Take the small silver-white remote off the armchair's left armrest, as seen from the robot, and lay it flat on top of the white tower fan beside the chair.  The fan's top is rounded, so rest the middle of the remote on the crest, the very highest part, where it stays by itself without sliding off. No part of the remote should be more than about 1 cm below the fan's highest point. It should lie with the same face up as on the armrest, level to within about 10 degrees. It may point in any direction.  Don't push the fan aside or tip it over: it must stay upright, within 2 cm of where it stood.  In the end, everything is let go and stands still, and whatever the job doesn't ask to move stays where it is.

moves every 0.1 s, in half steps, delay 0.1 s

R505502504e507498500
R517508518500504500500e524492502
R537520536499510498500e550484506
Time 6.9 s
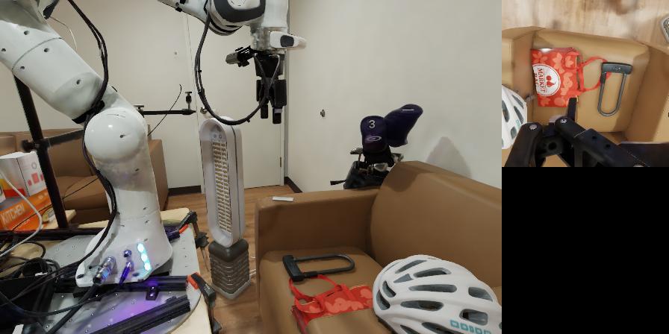C518 R512528421501600503470497595088e399449381

R562536564499518498500e586474513
R582554591496524498500e621468525
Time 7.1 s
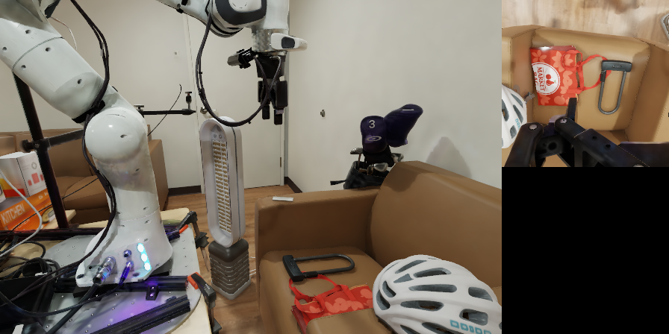C518 R514529423502600504472497596088e401448381

R599572616496528498500e653466542
R609592638494532497500e677472564
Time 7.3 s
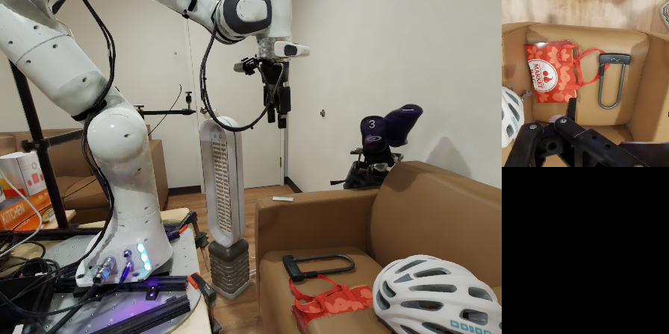C518 R519533429504600504478497597088e407447382

R612612659494534497500e690484590
R605634675493536495500e693502615
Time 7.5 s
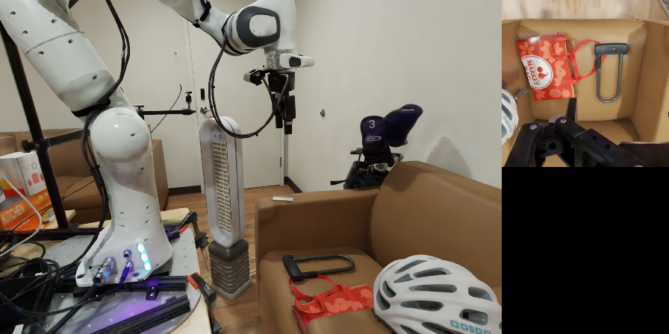C518 R525540440506600503485497599088e418445385

R594654688493536492500e688522639
R576670694492536491500e673544657
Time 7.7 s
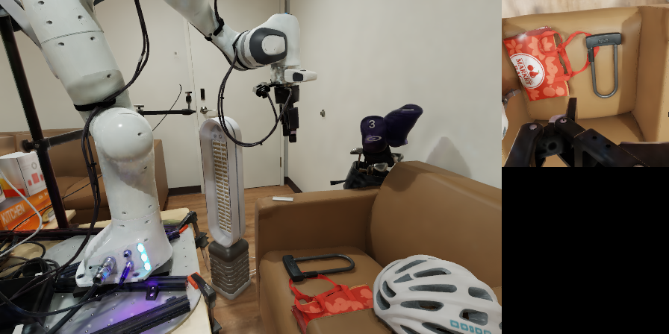C518 R531550452508600502493498600088e430444392

R557682696493536488500e652564669
R536686691495532487500e625580675
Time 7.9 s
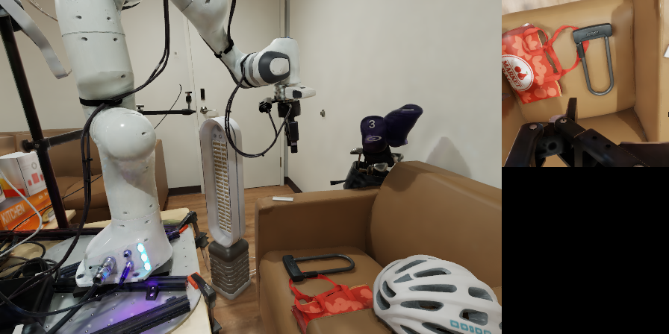C518 R534562466510599501502499600088e441446402

R519684678497530483500e596594676
R508674659497526483500e568600664
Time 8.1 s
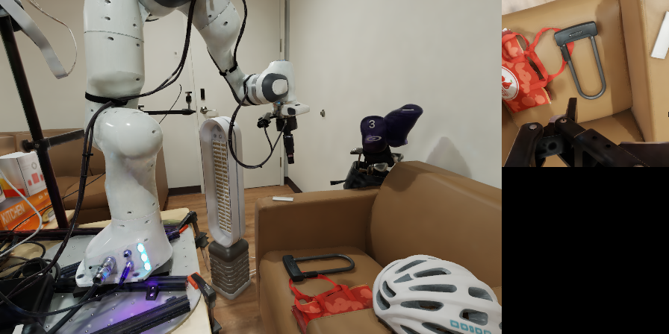C518 R534576481513599499510500600088e450451414

R500658636500522484500e545600647
R497634612501518486500e528592625
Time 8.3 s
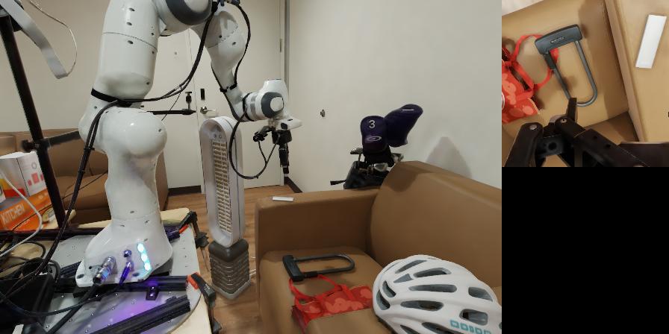C518 R532590492516599498516499599088e455458426

R500604585501514486500e516578597
R508568558500510488500e508556567
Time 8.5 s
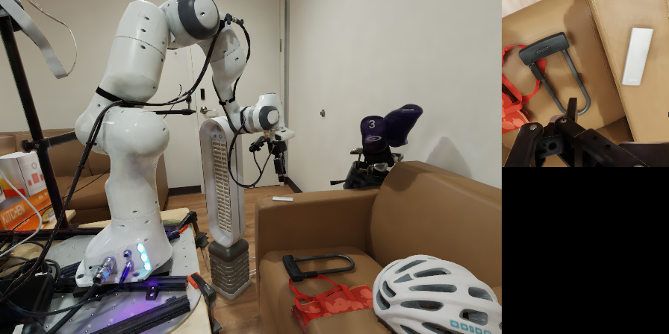C518 R530601500518598498519498598088e457464434

R517534534499506491500e506534538
R523508519500504493500
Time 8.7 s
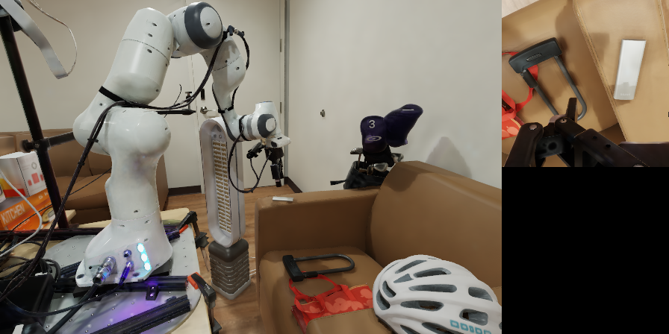C518 R528607504520598498521498598088e458468439

R524494509500502496500
R520492507
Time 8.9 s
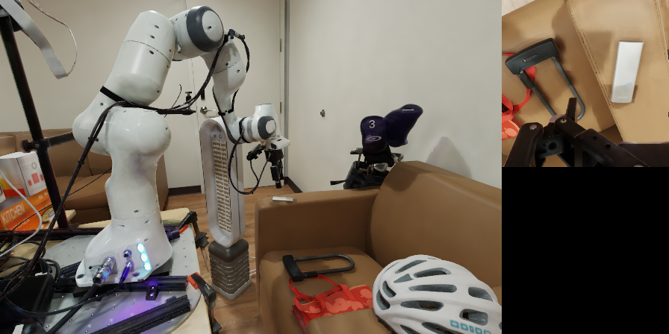C518 R529608505520598498522497598088e458469440

R516494504
R514496504
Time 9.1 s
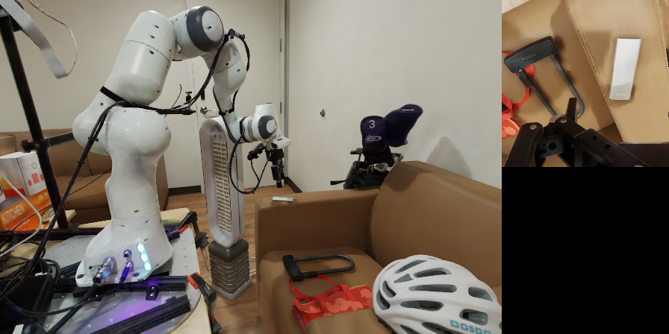C518 R530608505521598498522497598088e458469440

R511498503
R508500502
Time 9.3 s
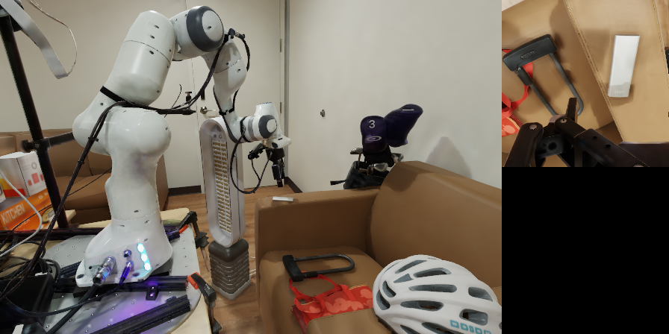C518 R531607506521598499522497598088e458469440

R503502501
hold
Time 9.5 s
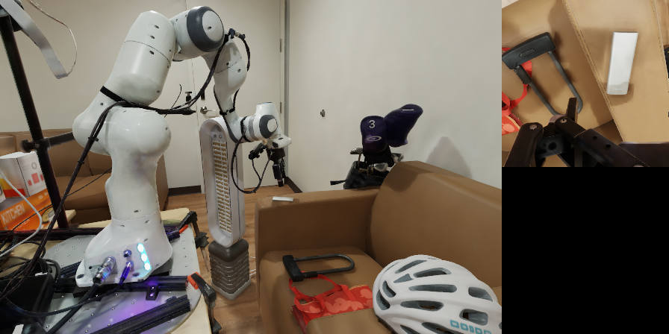C518 R531607506522598499522496598088e458469441

hold
hold
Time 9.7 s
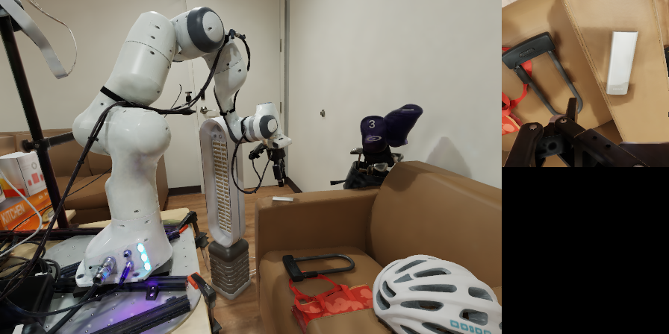C518 R531607506522598498522497597088e458470441

hold
hold
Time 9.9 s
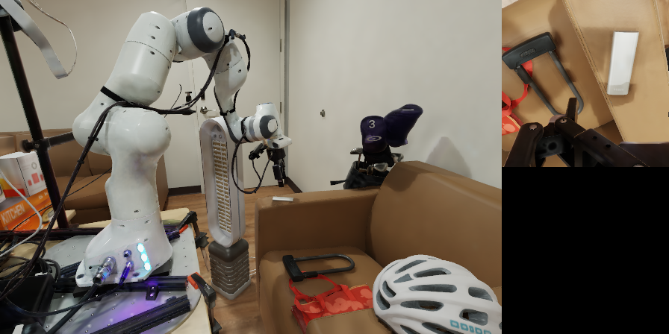C518 R531607506522598498522497597088e458470441

hold
R501522506499502498500e503516514
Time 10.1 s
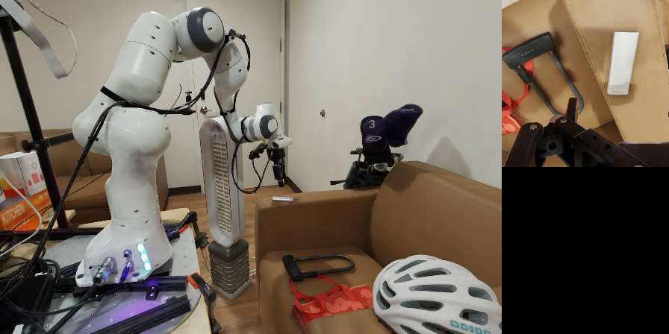C518 R532607506522598498522497597088e458470441

R505576518496504498500e518556543
R507630528494506497500e528598569
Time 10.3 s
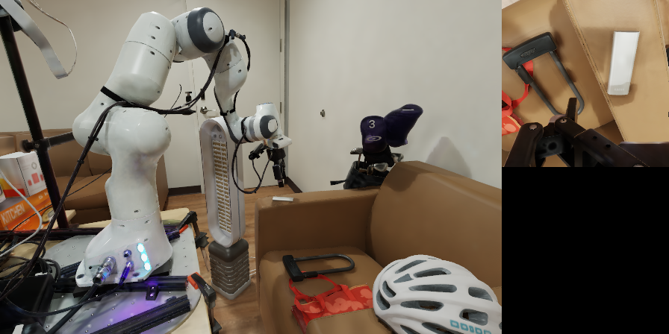C518 R531608506522598497523498597088e459471442

R509644532494506497500e531610574
R510614529e524590558
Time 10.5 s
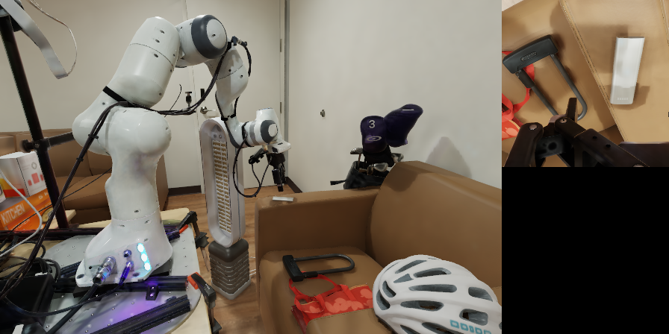C518 R531616506522597494525500597088e460475445

R511568528
R513524523
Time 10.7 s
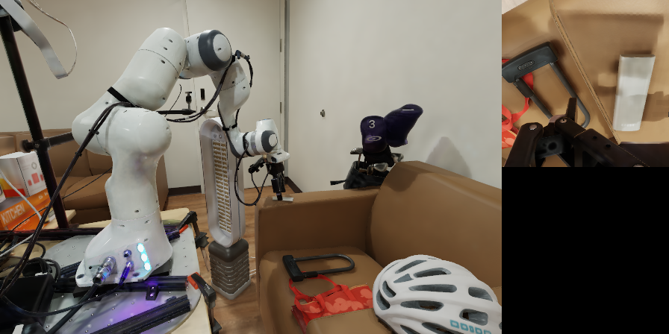C518 R531625507522597491526503597088e462482450

R513500518
R510492513
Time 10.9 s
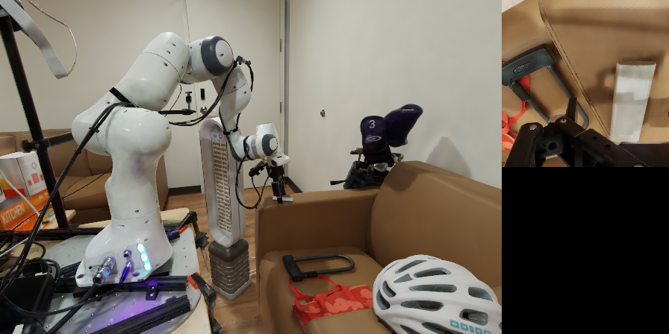C518 R531628508522597491526503597088e462485451

R507494508
R502498503
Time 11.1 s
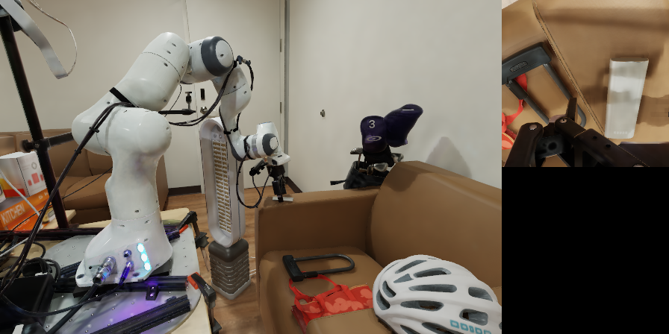C518 R532627509523597492526502597088e462485451

hold
hold
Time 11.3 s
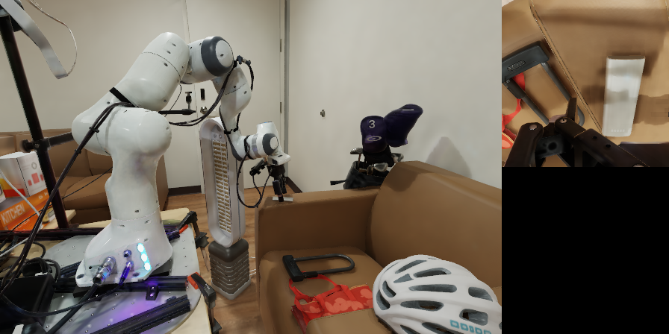C518 R533627510523597493526501597088e462485451

hold
R497502495
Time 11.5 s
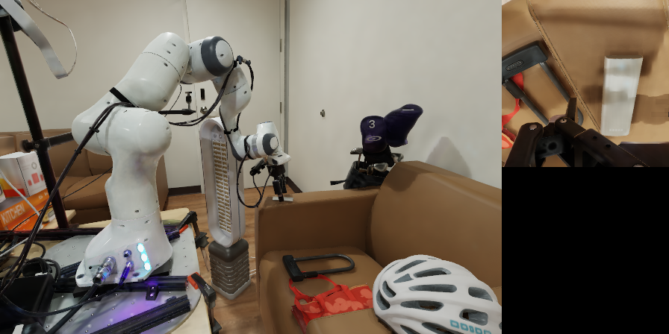C518 R533627510523597493526500597088e462485451

R497502495
R497502495
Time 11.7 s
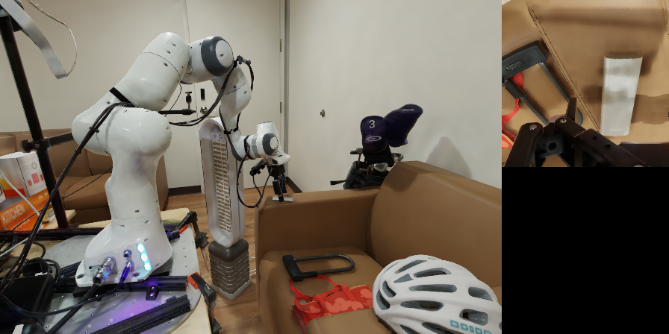C518 R533627510523597493526500597088e462485451

R498502497
hold
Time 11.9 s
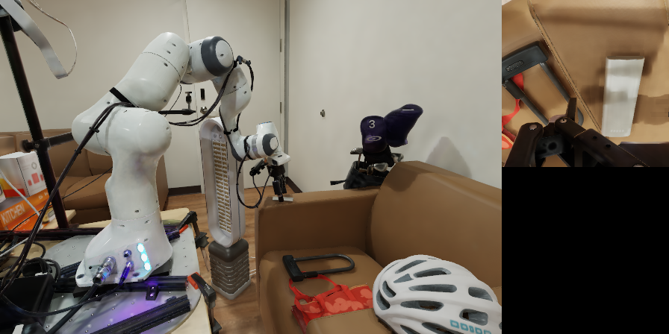C518 R533627510523597493526500597088e462485451

hold
hold
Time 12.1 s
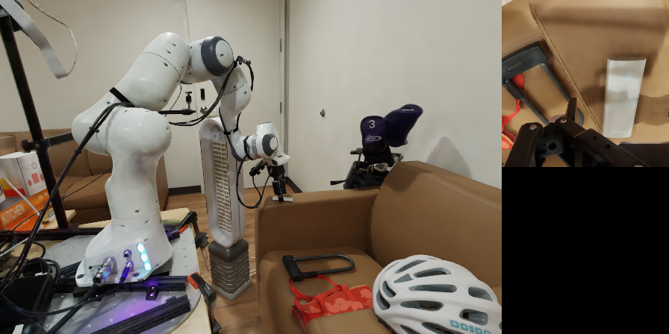C518 R532627510523597493526500597088e462485451

hold
R500496500501500502460
R500496500501500502460
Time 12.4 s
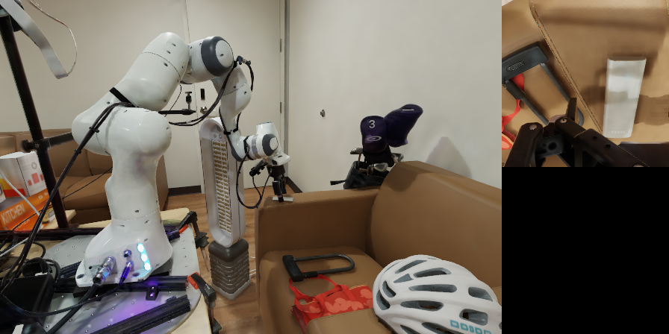C518 R532627510523597493526500597086e462485451

R500496500501500502460
R498494501501500502460
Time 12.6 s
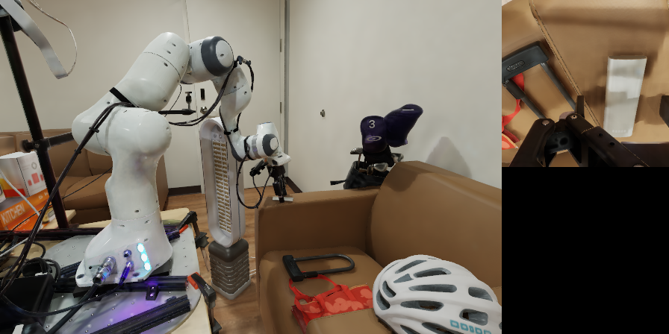C518 R533627510523597493526500597069e463485451

R497494502501498502460
R495494503501498502460
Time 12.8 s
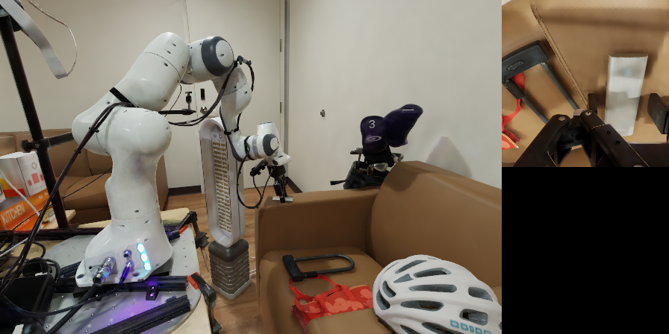C518 R533627510523597494526500597049e463485451

R494498501499498503460
R495500499498498501466
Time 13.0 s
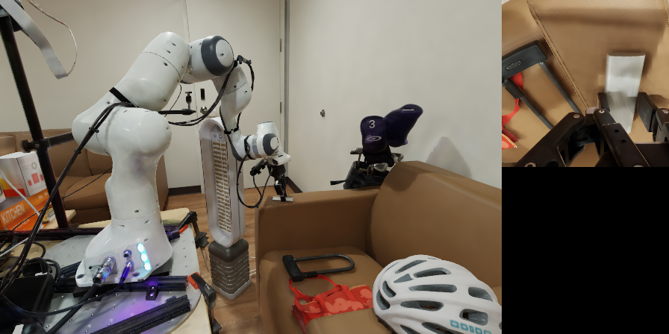C518 R533626510523597494526500597033e463485451

R495500496498498501470
R495500496498498501470
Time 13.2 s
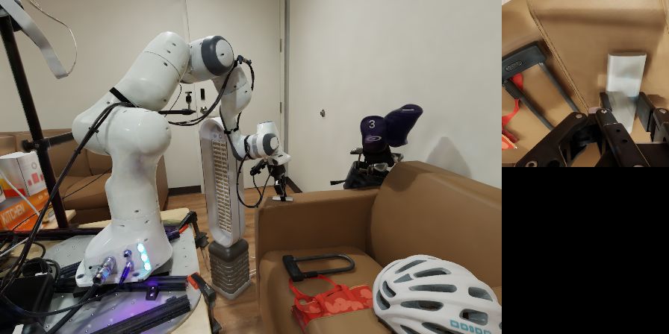C518 R533626510523597494526499597031e463484451

R495500496498498501470
R496500498
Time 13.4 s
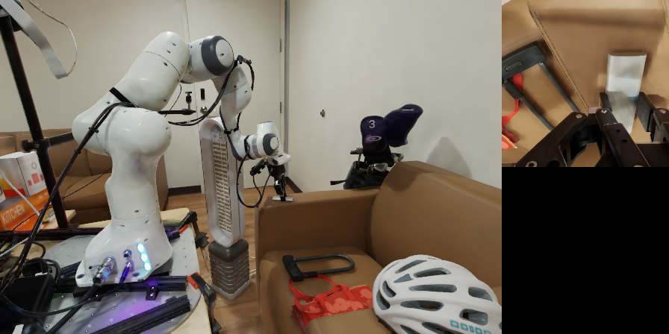C518 R533626510523597494526500597031e463484451

R496500498
hold
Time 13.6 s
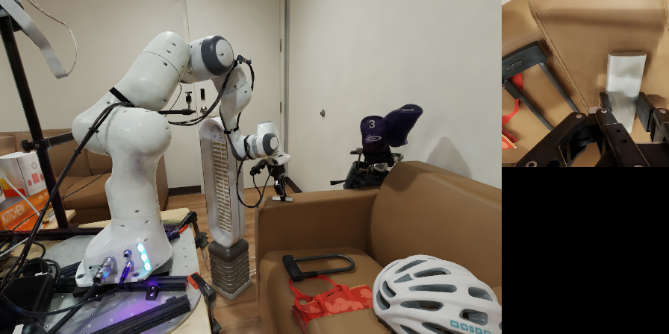C518 R533626510523597494525500597031e463484451

hold
hold
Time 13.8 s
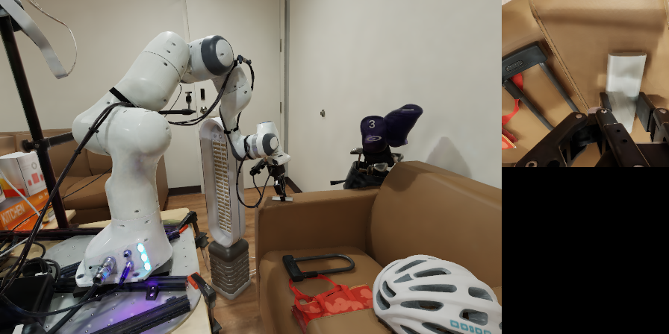C518 R532626510523597494525500597031e463484451

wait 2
R499490498
R499478498
R498454501500494500490
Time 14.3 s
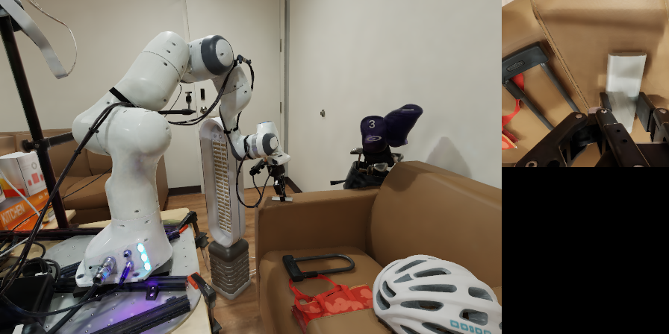C518 R532626510523597494525500597031e463484451

R500430504500488500490
R496406509500472500490
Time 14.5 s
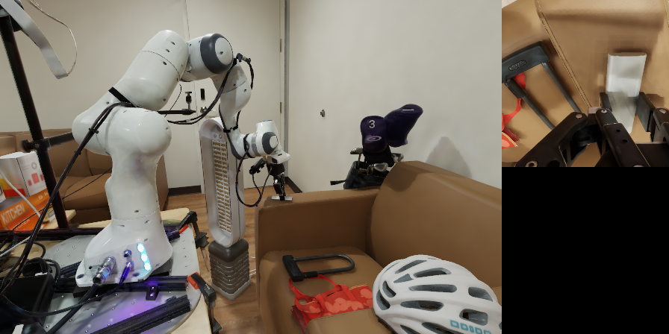C518 R532624510522597494524501597031e462482450

R493390511500460500490
R486384512500450500490
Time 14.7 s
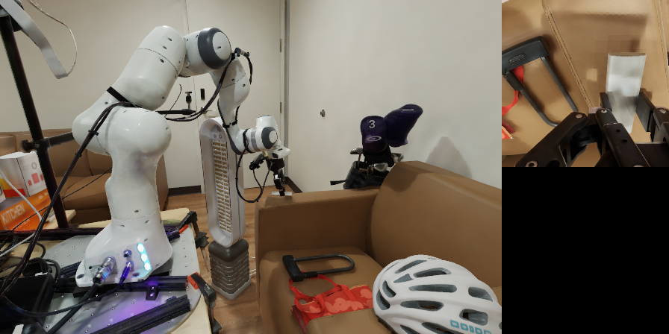C518 R531618511523597495517501599031e461479447

R481382511500446500490
R476386514500446500490
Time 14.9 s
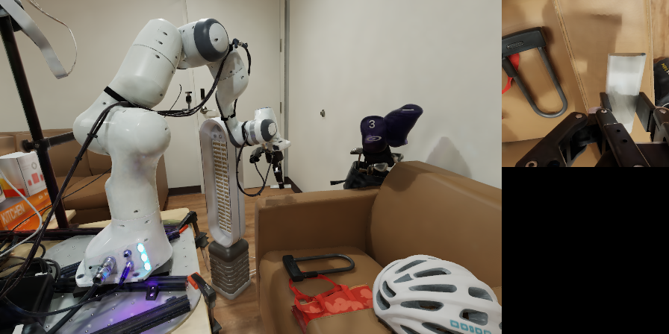C518 R530610513523597498504501600031e460474444

R472388516500444500490
R468392521500444500490
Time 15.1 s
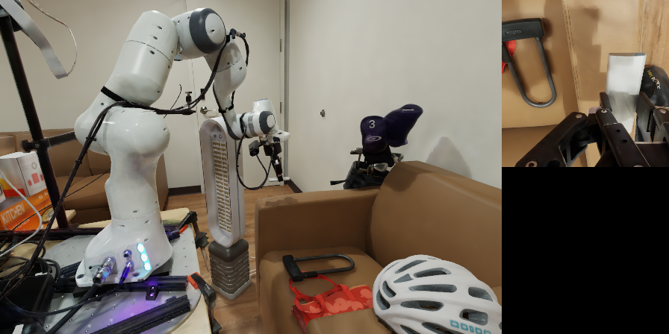C518 R528602514522597501490501599031e459469439

R466396522502444499490
R464400525501444497490
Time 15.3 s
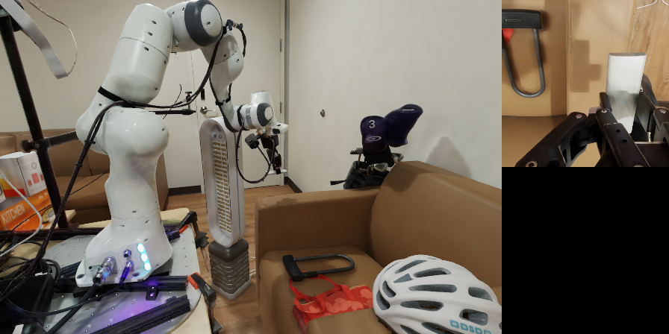C518 R525594516522598505475501597031e457464435

R463402528501446497490
R459404533500446500490
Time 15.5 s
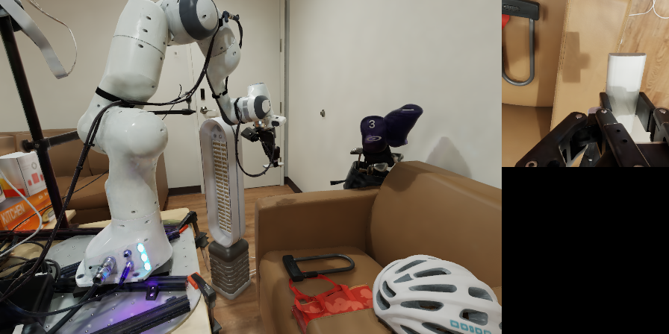C518 R522587519521597508461501592031e455461431

R458406536500446500490
R456408539501446502490
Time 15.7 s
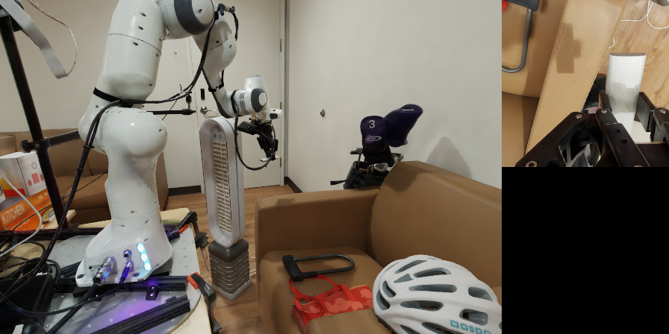C518 R518580521520597510448502585031e453458428

R455410542501446502490
R454414545504446502490
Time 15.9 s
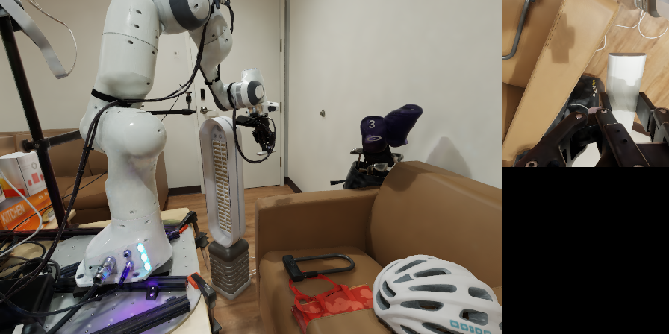C518 R514573524518598512436502577031e451456425

R454414549504448502490
R456414553504448502490
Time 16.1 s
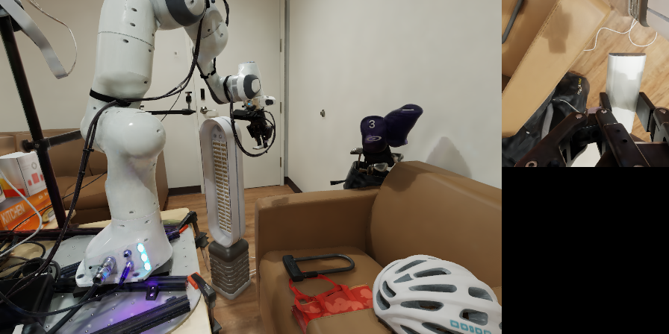C518 R509567526516598515425502567031e449454423

R457414557501448502490
R457414562504446502490
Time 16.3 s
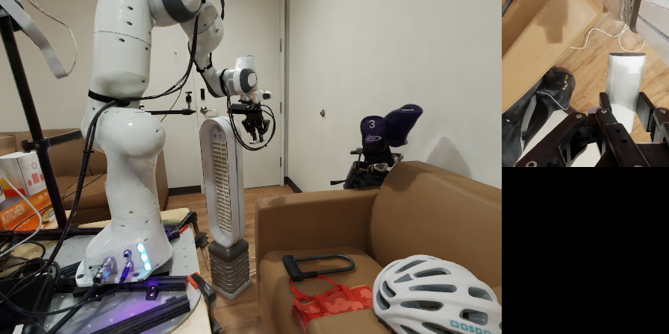C518 R505562529513598516417502555031e447453421

R454416565504446502490
R455416567504446502490
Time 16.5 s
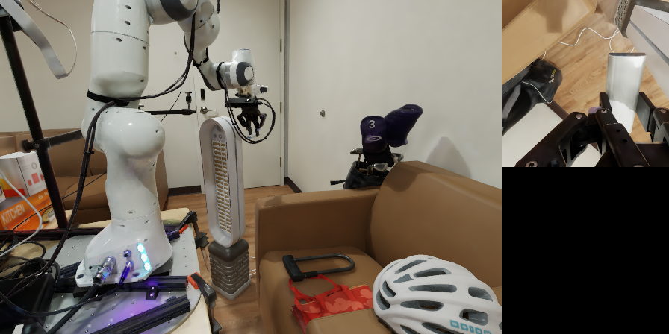C518 R500556532511598518410502542031e445452420

R456418569502448503490
R455418570502448503490
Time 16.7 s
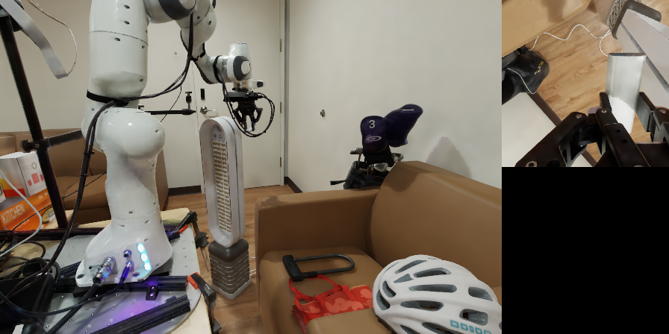C518 R495550536508598519404502529031e444451420

R454420572505448504490
R453422575505446504490
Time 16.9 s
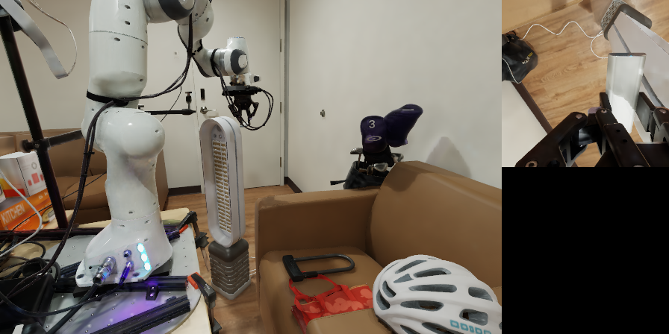C518 R490545539505598519401502515031e443451420

R452424578505446504490
R452424581503446505490
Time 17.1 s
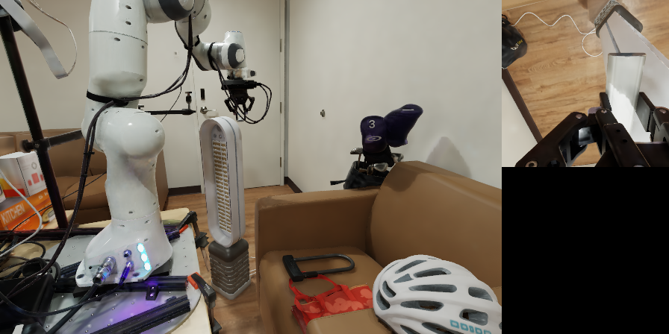C518 R486539543503598519400502500031e442451420

R450428586504448507490
R455438586504448507490
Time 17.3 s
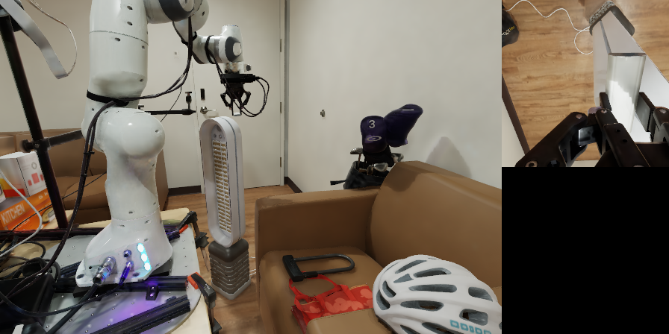C518 R481533545500598519401503486031e442451421

R461446585504450507490
R474460575504460507490
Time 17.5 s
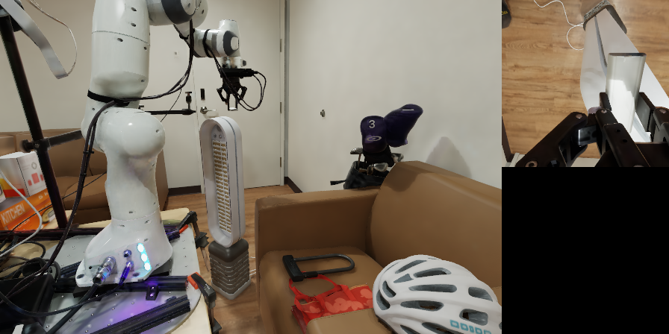C518 R476528549497598518404502472031e443452423

R485470566505468509490
R497482555504482507490
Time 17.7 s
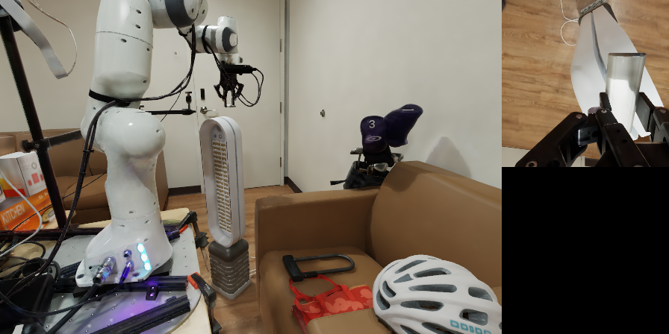C518 R473525552494598517408502462031e444453425

R506490547504492507490
R509496541506498506490
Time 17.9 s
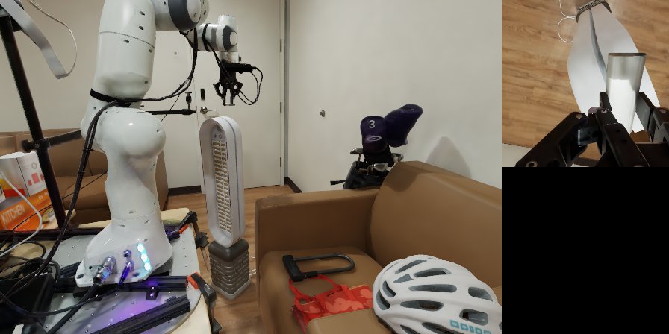C518 R472524553493598517410501457031e444454426

R510496538506500506490
R510496533505500504490
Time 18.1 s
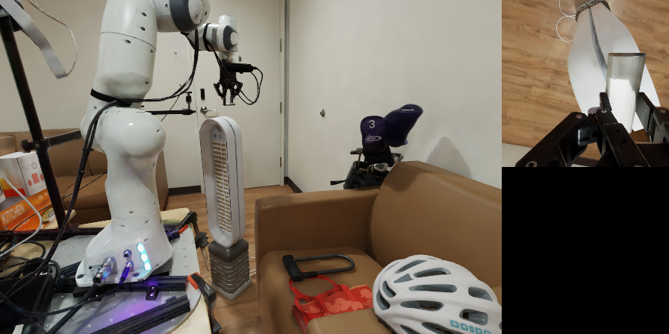C518 R472524554492598517410501456031e445455427

R510496533505502504490
R509494532505502504490
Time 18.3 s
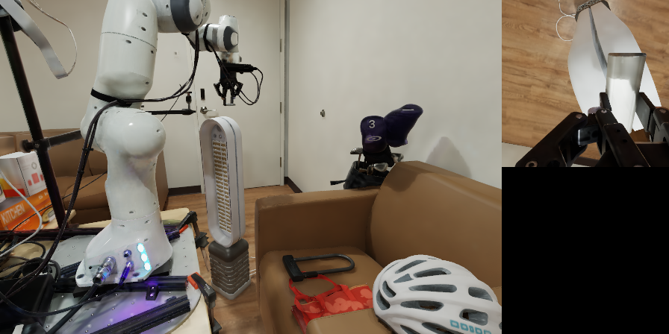C518 R472524554492598517410500455031e445455428

R508492526
R507490517
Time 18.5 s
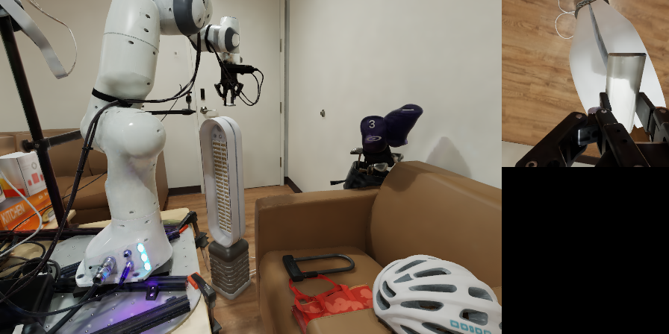C518 R472525557491598518410499456031e446456429

R504490507
R502492499
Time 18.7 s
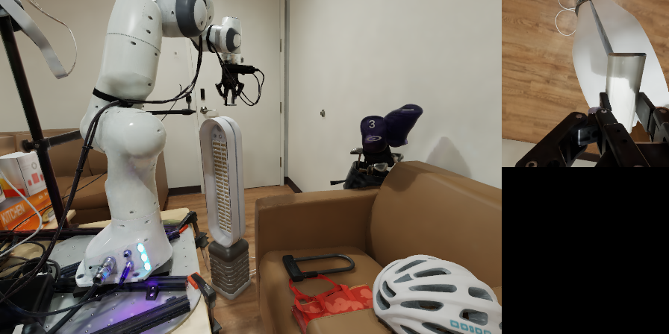C518 R473524558490598519410499456031e447457430

R500496496
R499500494
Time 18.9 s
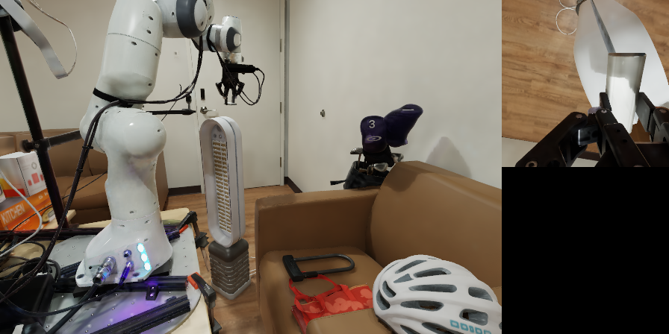C518 R473523559490598519410499456031e447457431

R499502494
R499502494
R499502494
R499502494
R499502494
R499502494
R499502494
R474530524499486498490e505514520
R423588574500462500490e512550569
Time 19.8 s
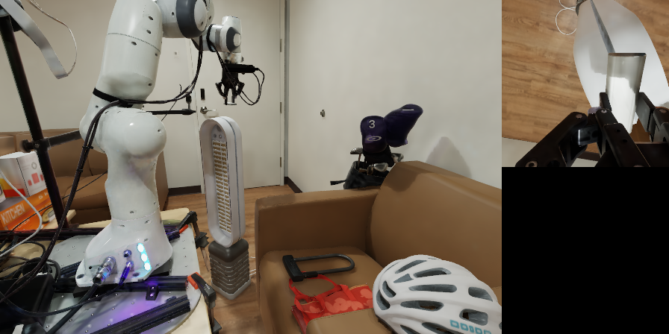C518 R473524559490598519410499456031e447458431

R396616601500450500490e514572593
R420602594502460499490e516568585
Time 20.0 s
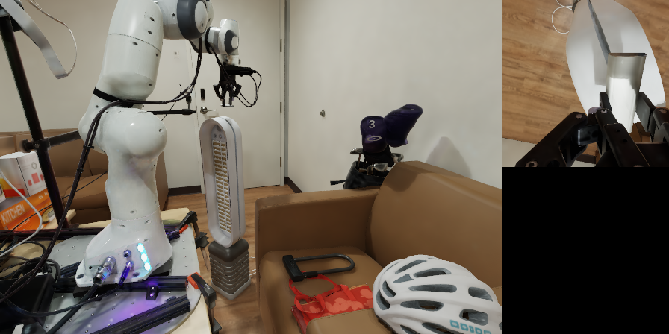C518 R467528561488598517414498448031e447459433

R462566575503476498490
R504524551506490499490
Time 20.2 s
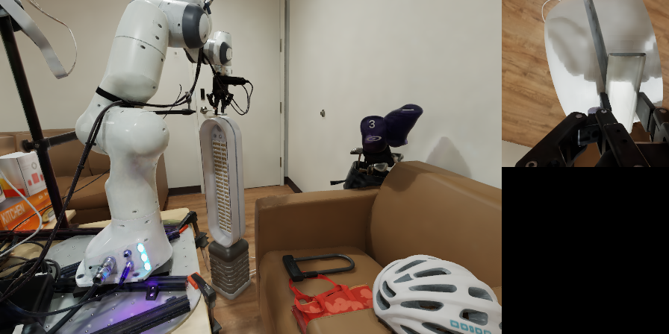C518 R458537566486598514420497440031e447463438

R523496535508494498490
R520498528506496499490
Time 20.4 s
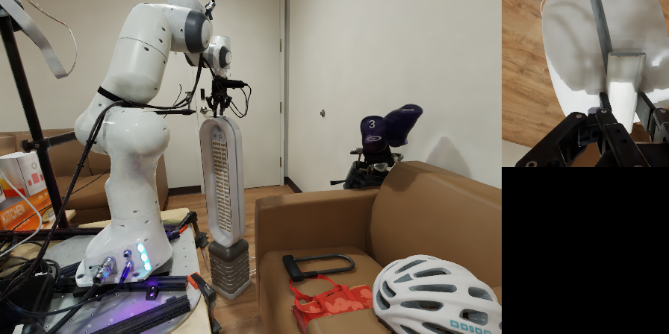C518 R457539568486598514421497438031e447464441

R517498525505496497490
R511500524
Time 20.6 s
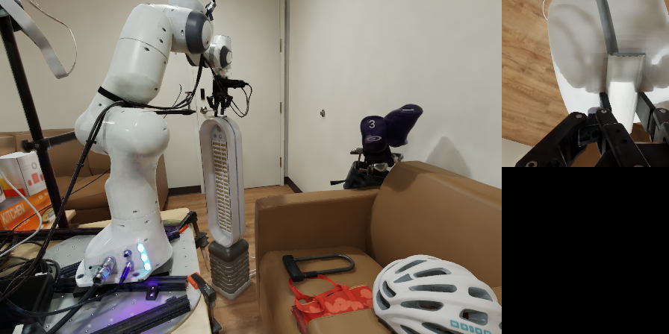C518 R458539569486598515422498438031e448465441

R505502518
R501502511
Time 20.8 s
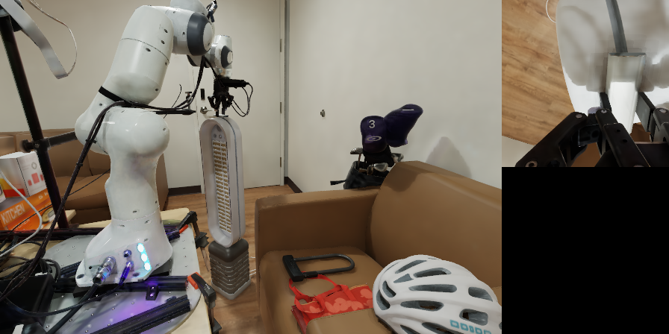C518 R459538570487598515422500437031e448466442

R499500505
hold
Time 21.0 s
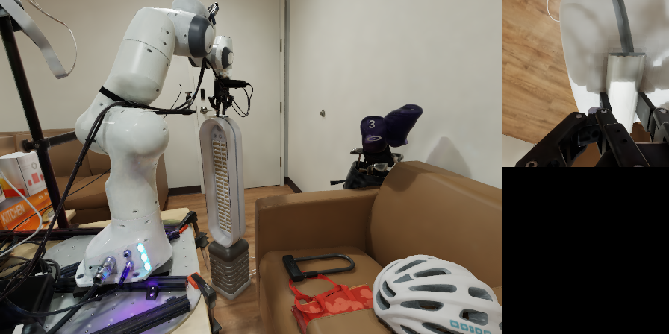C518 R460539571487598516422500437031e449467443

hold
R498498497
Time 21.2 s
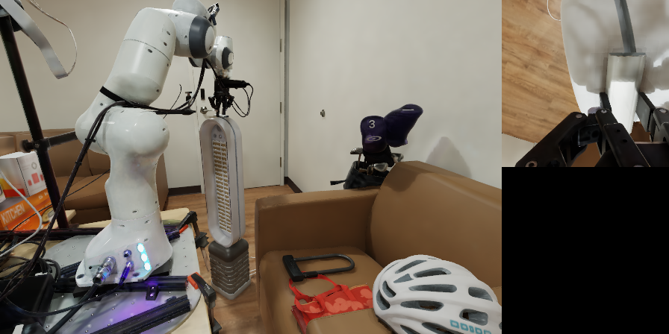C518 R459539572486598516423500437031e449467443

R500500496
R500500496
R500500496
R500500496
R500500496
R500500496
R500500496500502500520
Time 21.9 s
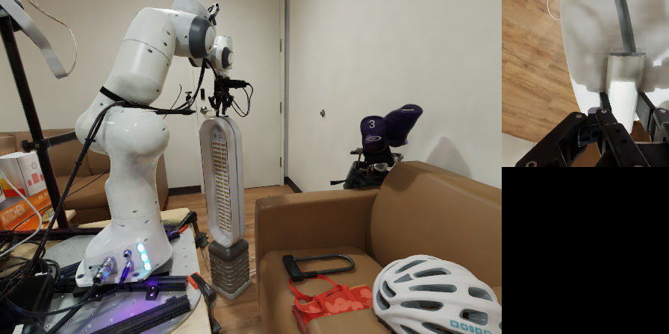C518 R459539572486598516423500437031e449467443

R500500496500502500520
R500496496500502500520
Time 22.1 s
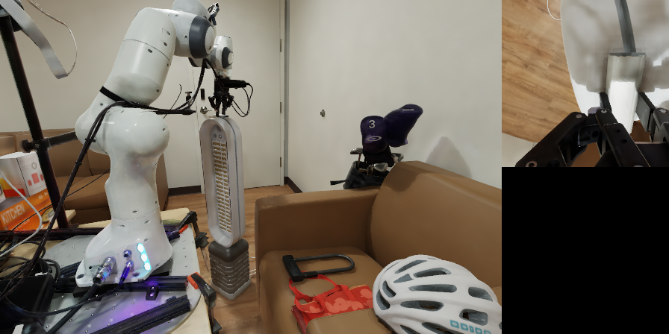C518 R459539572486598516423500437035e449467443

R500494496500502500513
R501474495500502500509
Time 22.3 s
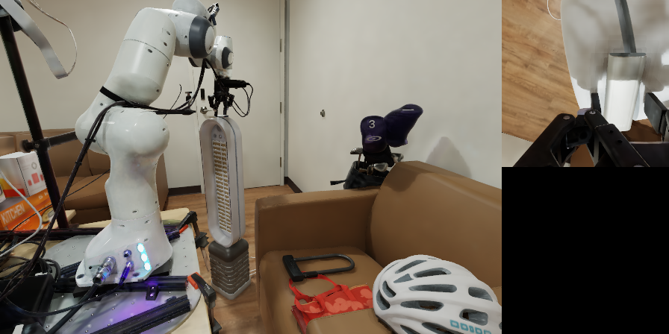C518 R459539572486598516423500437050e449467443

R503454494500502500506
R514424485498502501537
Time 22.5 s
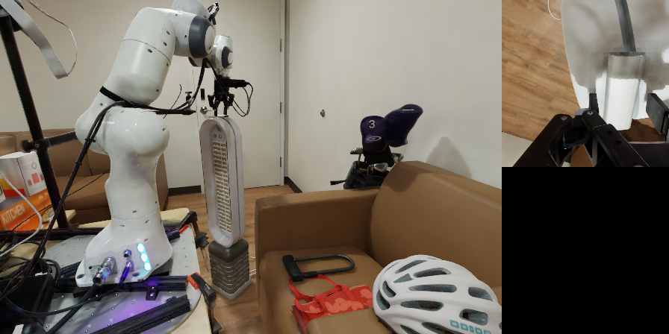C518 R460538572487598517423500437054e449467442

R525402474497500502531
R530404469497500502530
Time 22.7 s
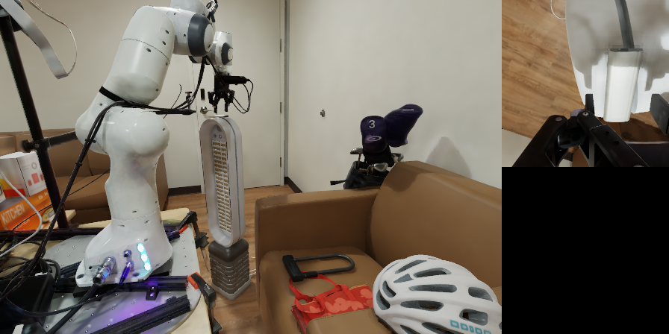C518 R461533571488598517422501437063e448466441

R530414469498500504520
R517446477498498504510
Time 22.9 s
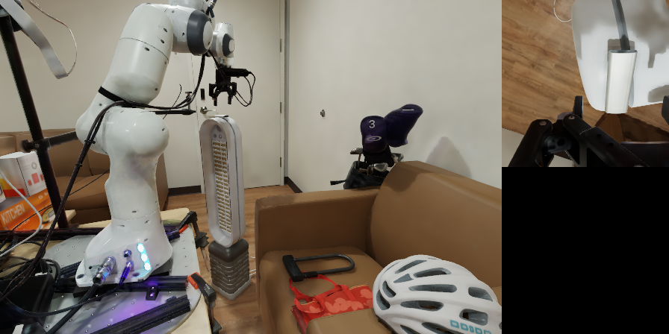C518 R464525569489598518422502438082e448464440

R504472486497498506500
R492490493497498506500
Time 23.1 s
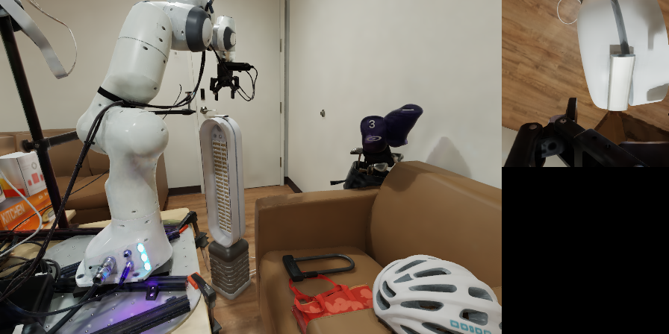C518 R466521568490598518422503438088e448464439

R486498496498496508500
R486498496498496508500
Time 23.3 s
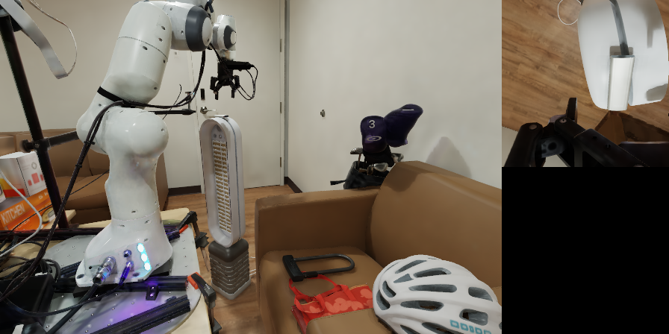C518 R467520567490598518422503438088e448463439

R487498498498498508500
R492498498497498506500
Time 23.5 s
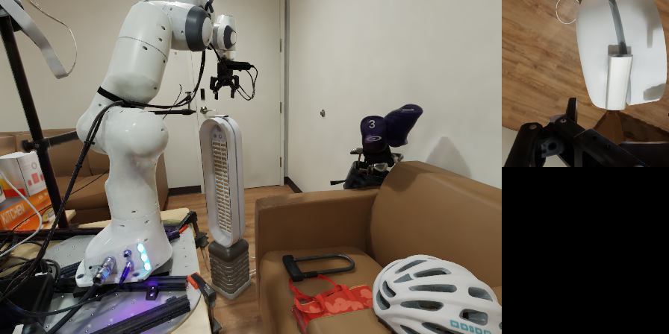C518 R466520567489598517422502438088e448463439

R496498500
hold
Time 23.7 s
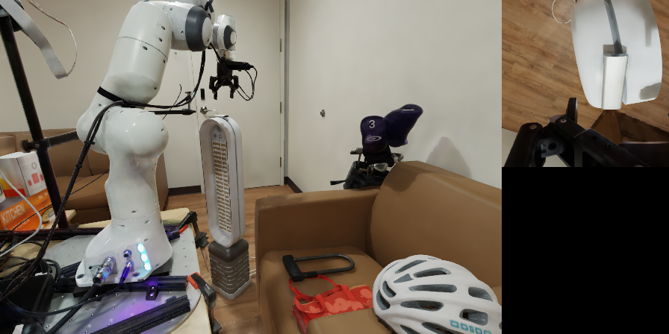C518 R465520566487598516422500437088e448463439

R501502506
R501502506
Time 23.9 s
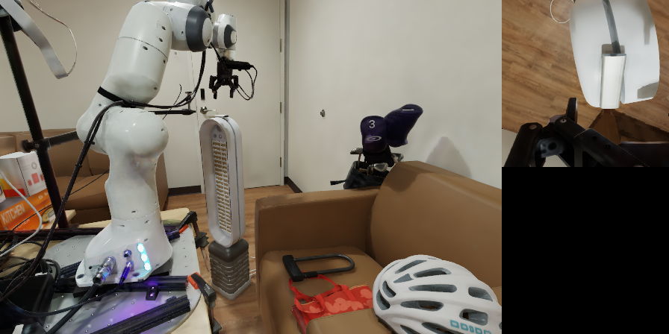C518 R465520566487598516422500437088e449464439

R500502504
hold
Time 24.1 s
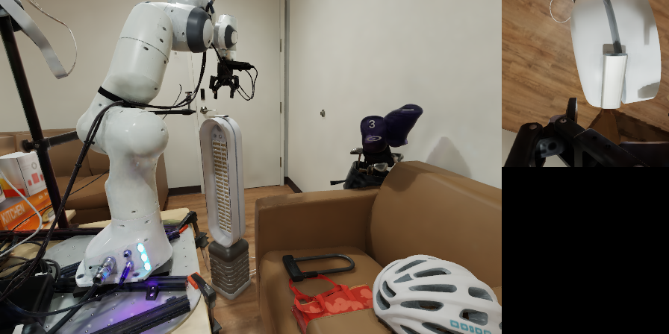C518 R465520567486598516422499437088e449464439

hold
hold
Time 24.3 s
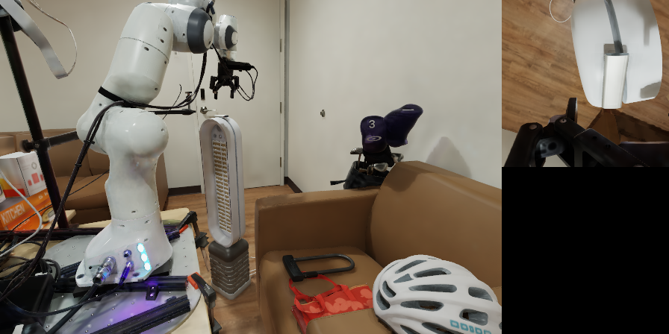C518 R465520567486598516422499437088e449464440

hold
hold
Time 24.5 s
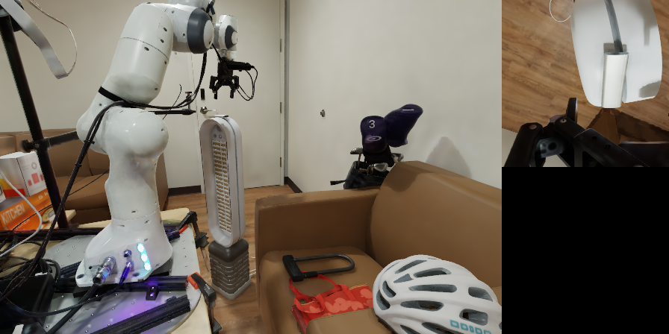C518 R465520567486598516422499437088e449464440

hold
hold
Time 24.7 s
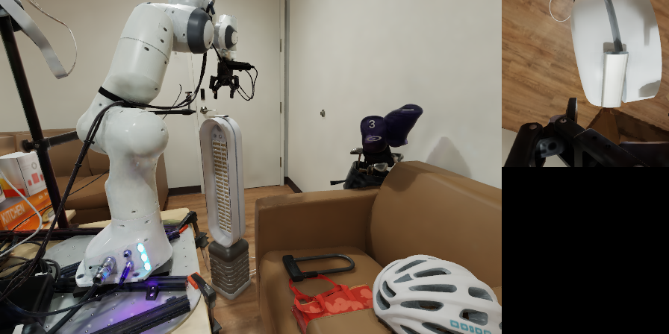C518 R465520567486598516422499437088e449464440

hold
hold
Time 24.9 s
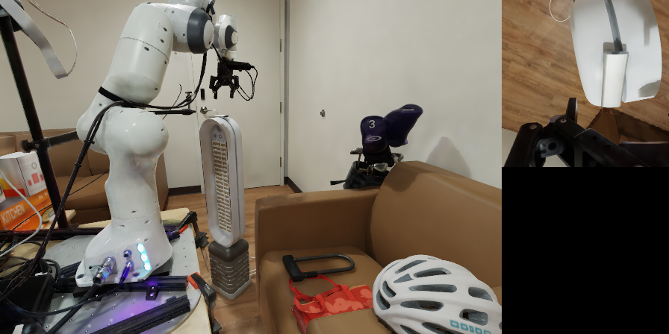C518 R465520567486598516422499437088e449464440

hold
hold
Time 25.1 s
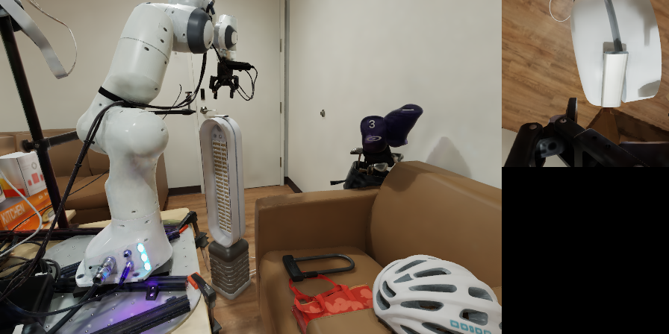C518 R465520567486598516422499437088e449464440

hold
hold
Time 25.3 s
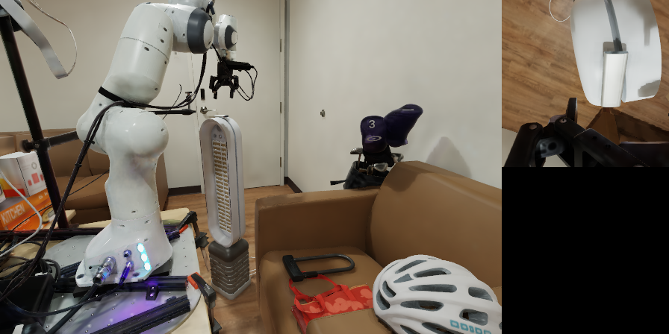C518 R465520567486598516423499437088e449464440

hold
hold
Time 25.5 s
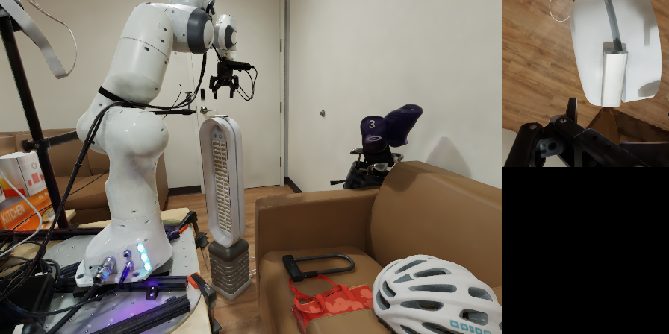C518 R465520567486598516423499437088e449464440

done
